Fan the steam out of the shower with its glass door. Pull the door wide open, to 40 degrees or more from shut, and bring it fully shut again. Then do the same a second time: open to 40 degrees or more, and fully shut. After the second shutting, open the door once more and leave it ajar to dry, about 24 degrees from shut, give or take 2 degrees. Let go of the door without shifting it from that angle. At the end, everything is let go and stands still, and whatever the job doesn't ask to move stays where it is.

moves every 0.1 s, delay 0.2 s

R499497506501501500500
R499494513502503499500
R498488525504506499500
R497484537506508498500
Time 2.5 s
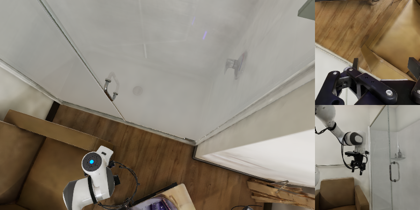C575 R429781240486598489406483469088e480681140

R497480546508510497500
R497479552508511496500
R497480552508511495500
R497480553508511495500
R497480554508511495500
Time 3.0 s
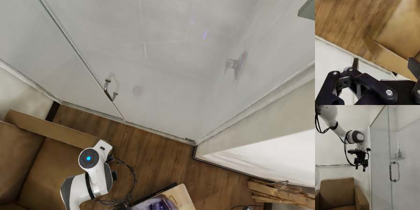C575 R427774252486599498403486478088e478681144

R497480553508511496500
R496480553509511496500
R496479554509511496500
R496479553508511496500
R496479553508511496500
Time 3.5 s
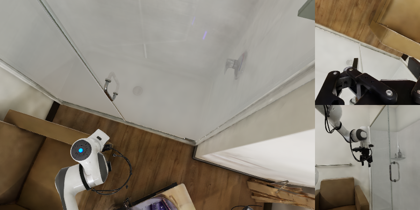C575 R426766270491599511401492491088e474680153

R496479554508511496500
R496479554508511496500
R496479554509511496500
R496478555509512496500
R496479554509511497500
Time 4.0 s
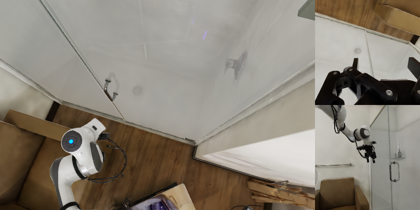C575 R425758287497598521400496503088e470681162

R495478554509511497500
R496478555509511497500
R495478554508511497500
R495479553508511497500
R496481549507510497500
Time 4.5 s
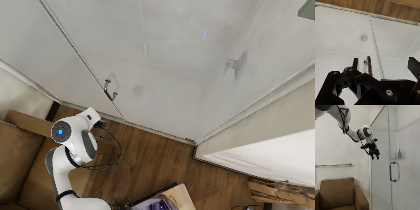C575 R423751303503595531401499515088e467683171

R497485540505509497500
R498486533504508498500
R499488527503507498500
R500488523502506498500
R500489519502505497500
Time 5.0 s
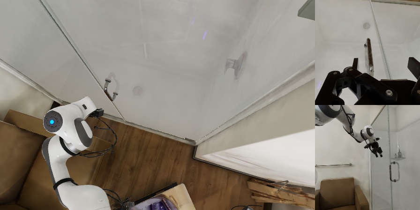C575 R422746316508592538403498524088e463686180

R500491517502505497500
R500493512501504498500
R500494510500504498500
R500494509500503498500
R500493510501504498500
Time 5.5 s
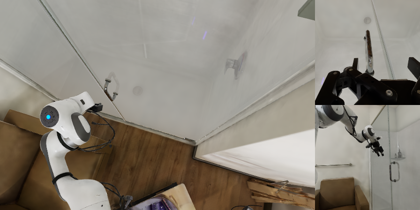C575 R422744321509591540404498527088e462688184

R500493511501504498500
R500495508500503498500
R500496505500502498500
R501497503500502498500
R501497502499502498500
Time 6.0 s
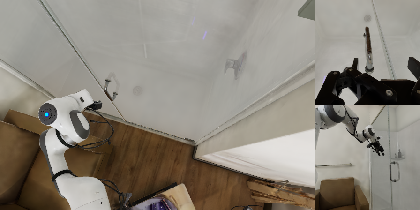C575 R422743323510591541404498529088e461689186

R501497501499502498500
R501497501
R501498501
R500499501
hold
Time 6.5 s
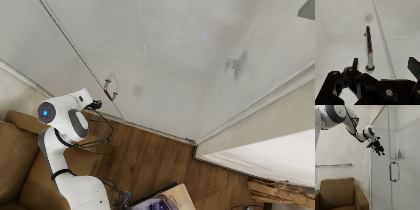C575 R422742324512591540405500530088e461689186

hold
hold
hold
hold
R503506504
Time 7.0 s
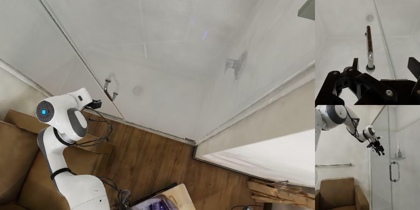C575 R422743324513591540405500530088e460690188

R506512508
R510522517
R515531525
R517533530
R516535535
R515535536503498501500
R513532535503497501500
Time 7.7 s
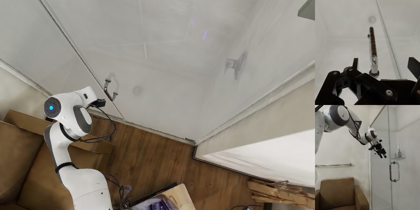C575 R426753329514592537405502533088e460693192

R512529533503497500500
R510525530503497500500
R508520528503496501500
R507516525502496501500
R506512522502496501500
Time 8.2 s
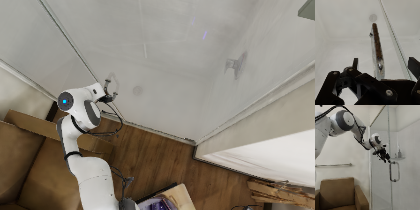C575 R430766339515591538406502533088e459698200

R505509519502497501500
R504507517503497501500
R503506515503497501500
R504506515502497501500
R504506514502497501500
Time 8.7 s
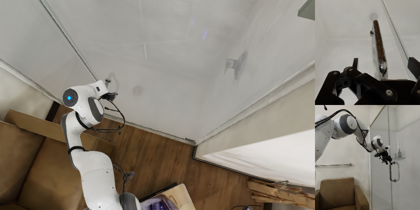C575 R432770343515591538406502533088e459701204

R504506514502497501500
R504504512502497501460
R503501511503496502460
R503499509503496502460
R503499508502496502460
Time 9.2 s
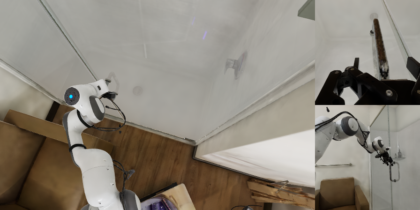C575 R432772344515591538406502533075e459703206

R502499507502497501460
R502499506502497501460
R501500505502498502460
R501501503501498502462
R500501500500499501471
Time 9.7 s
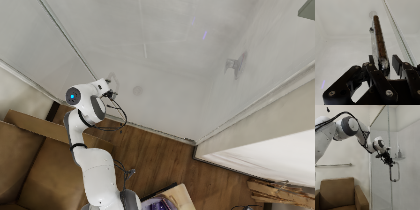C575 R433771346514590540405501531029e459703206

R498501498499499501481
R498501498500500501481
R498501498500500501481
R498501498
R498501498
R498501498
R498501498
R498501498
R498501498
R498501498
R498501498
R498501498
R498501498
R498501498
R498501498
R498500493500499501490
R497499488500497501490
R495499476500495501490
R493499464499493501490
R491499449499491501490
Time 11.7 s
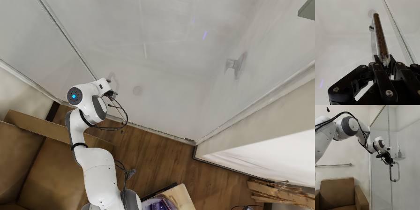C575 R433771347513590541404501530020e459702205

R489499434497491501490
R488499421495491500490
R489499424493493499490
R490499416493493499490
R492499426493495499490
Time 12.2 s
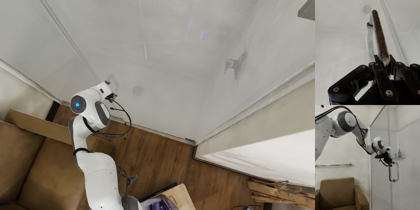C575 R431771342508588547402498520020e461697199

R493499422494494499490
R494499420494493499490
R496499415494492500490
R497499425494494500490
R499499421495493499490
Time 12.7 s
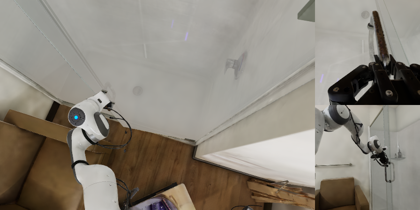C575 R429771329505589546401499512020e464690189

R500499420495493499490
R502499416496492499490
R503499427495494499490
R505499424496494499490
R506499423496493499490
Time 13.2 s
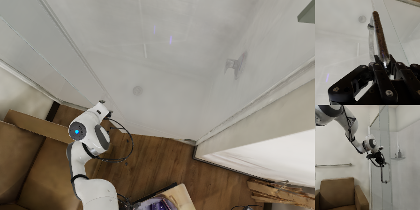C575 R428771313500589545400499502020e467685176

R508498419496492500490
R508499430496494500490
R510499427496494499490
R512498427497494499490
R514498423498493499490
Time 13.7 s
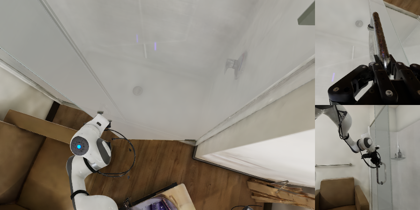C575 R428770300497590544400499494020e470682164

R517498419498492500490
R516499431497494500490
R517499431497494500490
R519498430498494500490
R521498428498493500490
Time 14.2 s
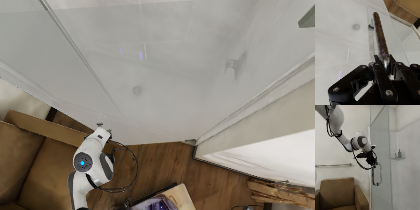C575 R429770283493590543401499484020e475681149

R523498426498492500490
R526498423498492500490
R529498422498491500490
R530498423497491500490
R532498423497491500490
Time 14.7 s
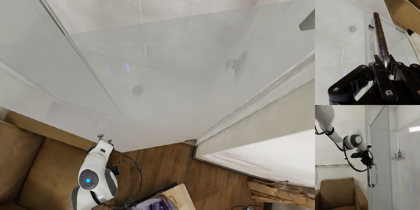C575 R432770269488590543403499475020e482683135

R534498424497491500490
R535498428498492500490
R536498430498492500490
R537498433499492500490
R538498437499493500490
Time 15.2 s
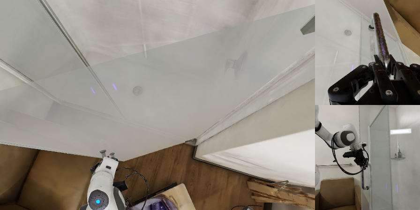C575 R438769249484590540407500464020e493692116

R538498440499493501490
R534498450500495501490
R531499459500496501490
R521499477501500500490
R513499492
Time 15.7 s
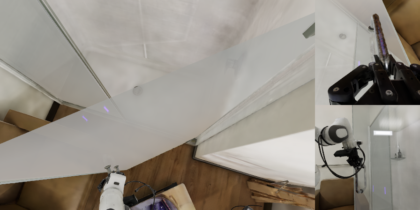C575 R446769232479591536412498453020e503707099

R503499510501506499490
R495500523500508499490
R489500537500511498490
R483500549500513498490
R479500557500514499490
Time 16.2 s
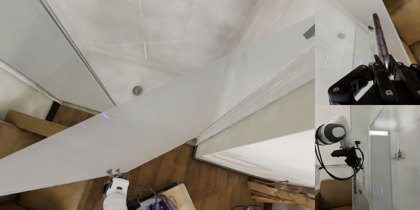C575 R446769233480590538410498456020e502707099

R478500562499514499490
R479500563499514499490
R480500563499514499490
R482500562499513499490
R484500562499513499490
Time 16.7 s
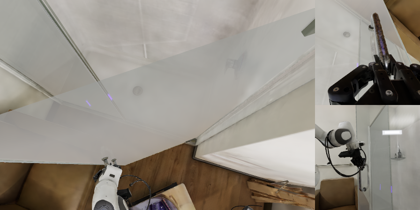C575 R439769249484590540406498466020e494693114

R485500561499513499490
R487500561499513499490
R489500561500513499490
R490500561500513499490
R491500561500513498490
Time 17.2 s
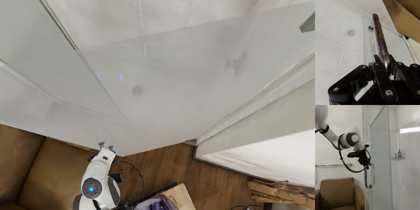C575 R433770267489591541402498478020e482683134

R492500561500513498490
R493500561501513498490
R495500561501513499490
R496500561501513499490
R497500560500513499490
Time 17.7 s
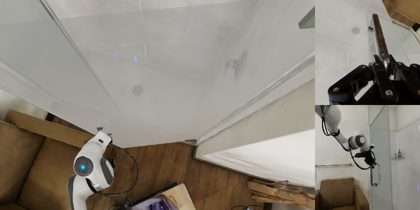C575 R429770288495591542400498491020e473681154

R499500560500513498490
R500500559500513498490
R501500558499513498490
R503500557499513498490
R504500556499513498490
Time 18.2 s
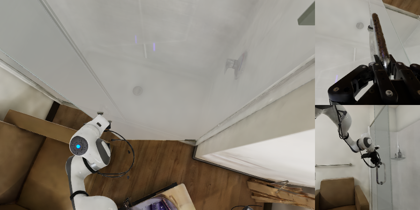C575 R428771307499590543400498503020e468683172

R505500555499513498490
R506500555499513498490
R507500555499513498490
R508500553499513498490
R509500552499512498490
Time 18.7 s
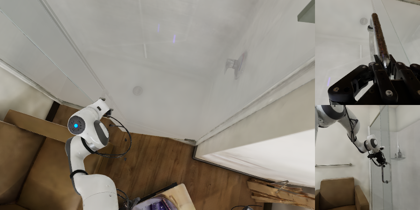C575 R429771324504590543401498513020e464689186

R509500547499512498490
R509500542499511498490
R507500528499509498490
R506500522498508497490
R505500517498507497490
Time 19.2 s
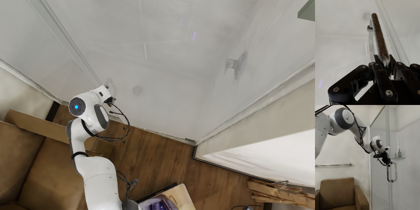C575 R431771341508590543403497523020e461697199

R504499509497506497490
R503499507497506497490
R503499506497506497490
R502499503498505498490
R502499504498505498490
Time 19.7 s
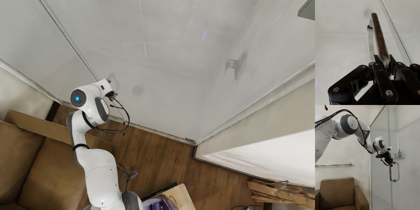C575 R433771347510590542404498527020e460702205

R503499507499505498490
R503499508499506498490
R504499512500506499490
R504499515501506499490
R504499516501506499490
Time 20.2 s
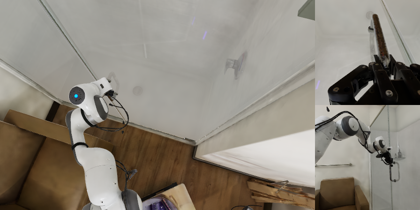C575 R433772347511591540404500528020e460703206

R504499516502505499490
R504499516502505499490
R504499516503504500490
R504499516503504500490
R504499516503504500490
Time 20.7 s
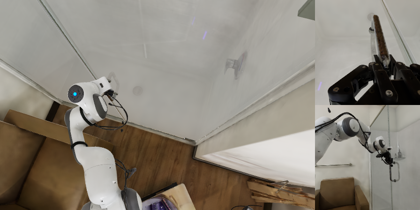C575 R433772347512592538404501529020e460703207

R504499516503504500490
R504499516503504500490
R504499516503504500490
R503499510503503500490
R501499504503502500490
R498498492503500500490
R496498480503497500490
R493498465503495500490
R491498450502493500490
R489498437499491499490
R488498422497491499490
R489498424495493498490
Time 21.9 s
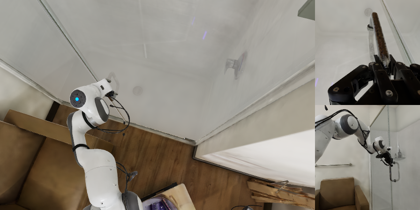C575 R433771346509589545403498524020e461700203

R490498416494493498490
R492499427494495498490
R493498425494494498490
R495498421495493498490
R496498416495492499490
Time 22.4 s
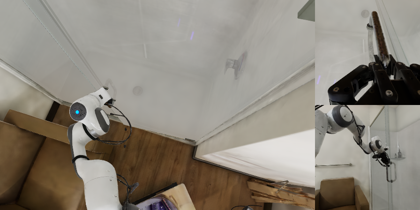C575 R430771334505589545401498516020e463693193

R497498426495494499490
R498498423495493499490
R500498420495493499490
R502498416496492499490
R503498426496494499490
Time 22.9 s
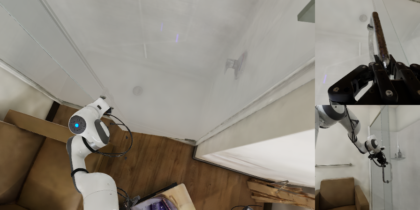C575 R428771320502589545400499507020e465687182

R504498425496494499490
R507498422496493499490
R508498419496492499490
R509498430497494499490
R510498428497494499490
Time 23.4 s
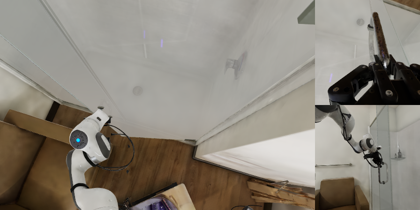C575 R428771304498590544400499497020e468682169

R512498426497493499490
R514498423497492499490
R516498420497492499490
R519498417498491499490
R517498431498494499490
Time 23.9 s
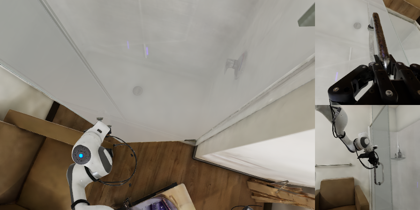C575 R428770291494590544401499489020e472681157

R519498430498494499490
R520498432498494500490
R523498430498493500490
R525498427498492500490
R527498425498492500490
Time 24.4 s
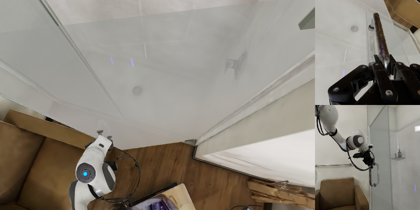C575 R431770275491590543402500480020e478681141

R530498424497491500490
R532498423497491500490
R533498425497491500490
R536498427498491500490
R537498429498491500490
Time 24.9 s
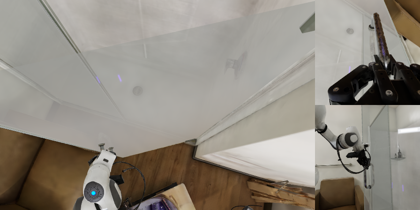C575 R435770257486590541405500468020e488687124

R537498432499492500490
R538498436499492500490
R538498440499493501490
R534498450500495501490
R530498459500496501490
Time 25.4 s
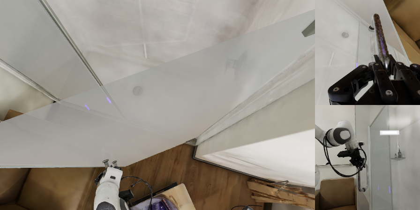C575 R443769238481591538410499457020e499700105

R521498477501500500490
R512499493
R502499511501506499490
R495499524500508499490
R488499537500511499490
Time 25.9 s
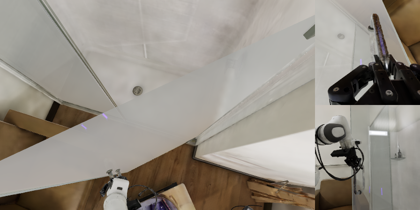C575 R447769231478590537412498453020e503709097

R483500549500513499490
R479500557500514499490
R478500562500514499490
R479500563499514499490
R480500563499514499490
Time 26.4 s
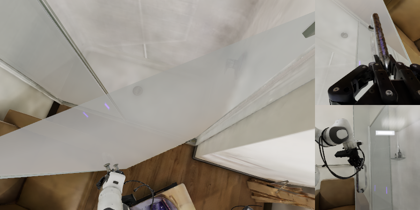C575 R442769241482590540408498461020e498700106

R482500562499514499490
R484500562499513499490
R486500561499513499490
R487500560499513499490
R489500561500513499490
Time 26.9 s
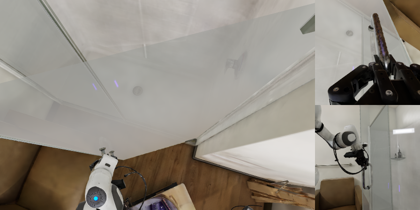C575 R434770261488590541403498474020e485685128

R490500561500513499490
R491500561500513498490
R492500561500513498490
R493500561500513498490
R495500561501513498490
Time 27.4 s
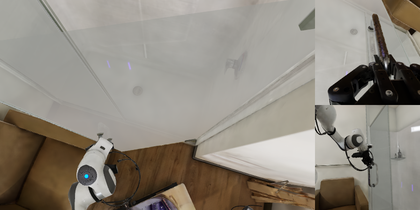C575 R430770278492591541401498485020e476681145

R496499561501513498490
R497500560500513498490
R499500559500513498490
R500500558499513498490
R501500557499512498490
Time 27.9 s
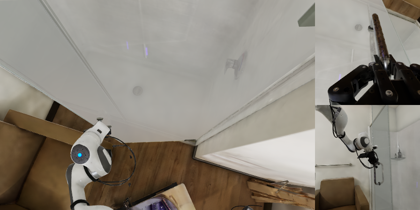C575 R428771299498590543400498498020e469682165

R503500556499512498490
R504500556499512498490
R505500555499513498490
R506500555499513498490
R507500555499513498490
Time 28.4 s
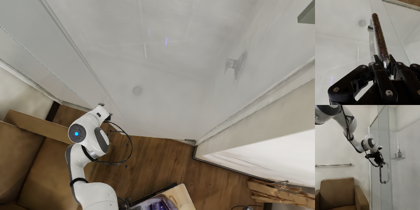C575 R428771317502590543400498509020e466686180

R508500554499513498490
R509500552499513498490
R509499547499512498490
R509499542499511498490
R507499529499509498490
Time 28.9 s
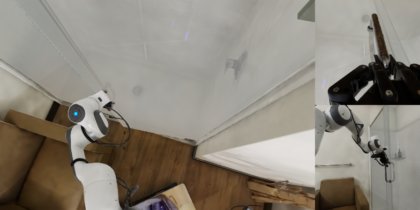C575 R430771335507590542402498520020e463694195

R506499522498508497490
R505499517498507497490
R504499509498506497490
R503499507498506497490
R503499506498506497490
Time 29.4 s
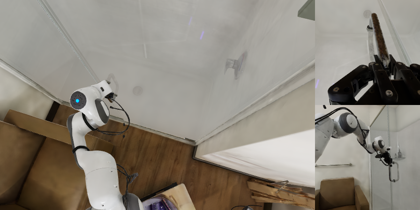C575 R432772346509590543403497526020e461700204

R502499503498505497490
R502499505498505498490
R503499508499505498490
R503499509499505498490
R504499512500506498490
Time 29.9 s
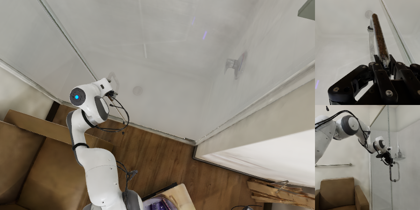C575 R433772347511591540404499527020e460702206

R504499515501506499490
R505499516501506499490
R504498516502505499490
R504498516502505499490
R504498516503505499490
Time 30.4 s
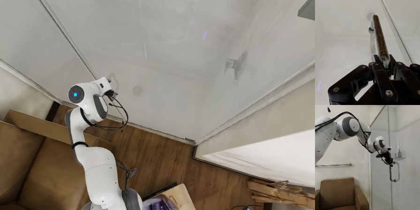C575 R433772347512592538404500529020e460703207

R504498516503504499490
R504498516503504500490
R504498516503504500490
R504498516503504500490
R504498516503504500490
R503498510503503500490
R501498505503502500490
R499498493503500500490
R496498481503498500490
R494498467503495500490
R491497452502493499490
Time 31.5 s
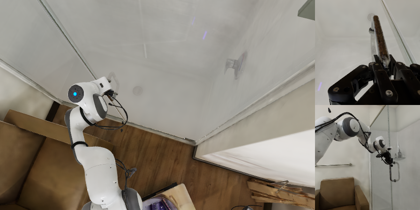C575 R433772347511591540404500528020e460702206

R489498438500491499490
R489498423497491499490
R490498426495493498490
R490498417494493498490
R492498427494495498490
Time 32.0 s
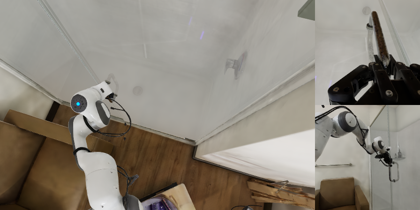C575 R431771341507589546402498519020e462697199

R493498425494494498490
R495498421495493498490
R496498416495492499490
R497498426495494499490
R498498423495494499490
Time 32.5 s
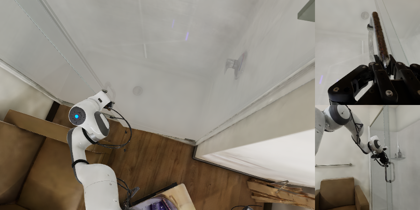C575 R429771329504589546401498512020e464690189

R500498420495493499490
R502498416496492499490
R503498427496494499490
R504498425496494499490
R506498423496493499490
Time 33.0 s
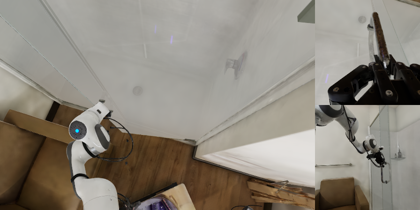C575 R428771315500589545400499504020e466685178

R508498420497492499490
R510497418497492499490
R510498430497494499490
R511498432497495499490
R511498440497496499490
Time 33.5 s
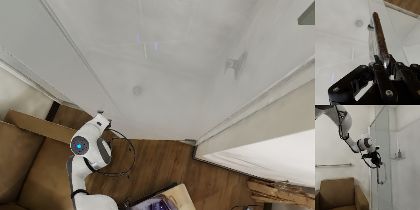C575 R428771300496590544400499494020e469682165

R511498445497496499490
R511498449498497500490
R511498452498497500490
R511498455
R511498459
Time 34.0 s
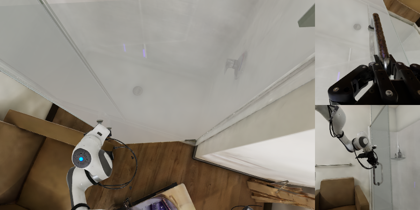C575 R429770289494590543401500488020e472680155

R511498461498499500490
R511498463
R511498464498499500490
R511498464
R511498467
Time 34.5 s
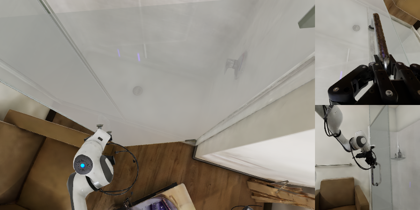C575 R429770284494590543401500486020e473680151

R510498469
R510498472
R510498474
R509498475
R509498475
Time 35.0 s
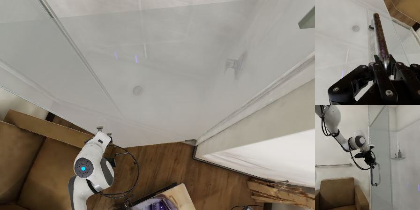C575 R430770282493590543401500485020e474680148

R509498475
R509498475
R509498475498500500533
R509498475498500500533
R509498476498500500533
R507499478498500500524
R503499484498500500515
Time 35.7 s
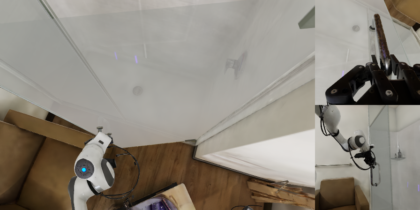C575 R431770280493590543401500485037e475680146

R500498491499500500507
R499499497
hold
R499501504
R499501504
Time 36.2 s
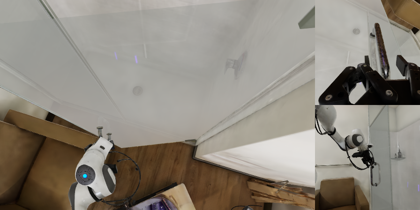C575 R432769275493591542401500485053e477681142

R499501504
R499501504
R499501504
R500498498500500500535
R500494491500500500535
R502485481500500500532
R503476471500500501523
R504467467501500501515
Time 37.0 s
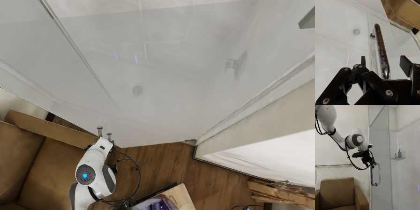C575 R432769273494591541401500485078e478682139

R505463466502500501506
R505461469
R505461473
R505460478
R504458484
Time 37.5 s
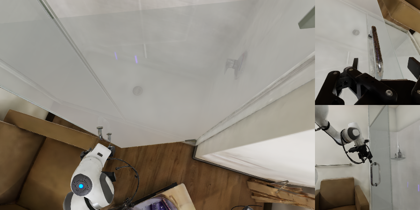C575 R433757265493591541401499485088e482684130

R502462490
R501468494
R500480496
R500489498
R500495499
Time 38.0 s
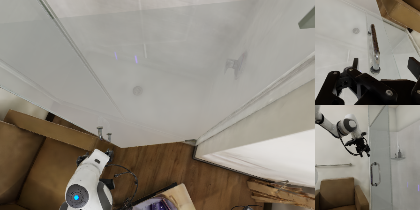C575 R434745261492590542401498485088e484686123

R500496499
R500496499
R500496499
R500497499
R500497499
hold
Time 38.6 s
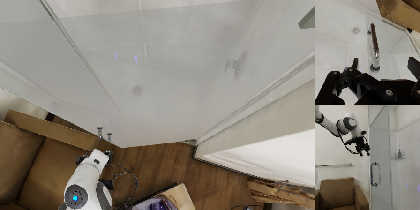C575 R433744261492591542401499485088e484686123

hold
hold
hold
hold
hold
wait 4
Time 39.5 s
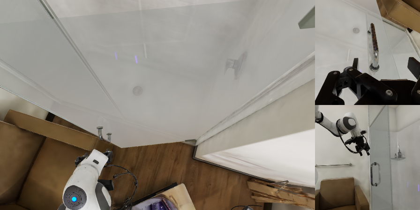C575 R433743261493590542401499485088e484686123

hold
hold
hold
hold
hold
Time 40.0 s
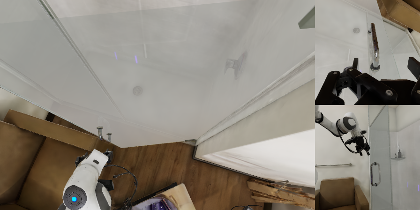C575 R434743261493590542401499485088e484686123

hold
hold
hold
hold
hold
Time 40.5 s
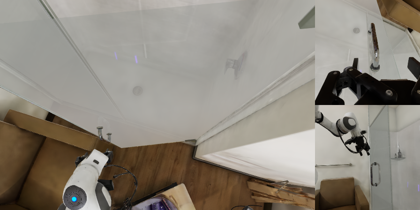C575 R434743261493590542401499485088e484686123

hold
hold
hold
hold
hold
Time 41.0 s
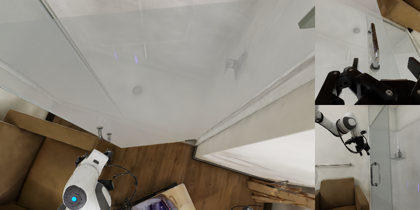C575 R434743261493590542401499485088e484686123

done
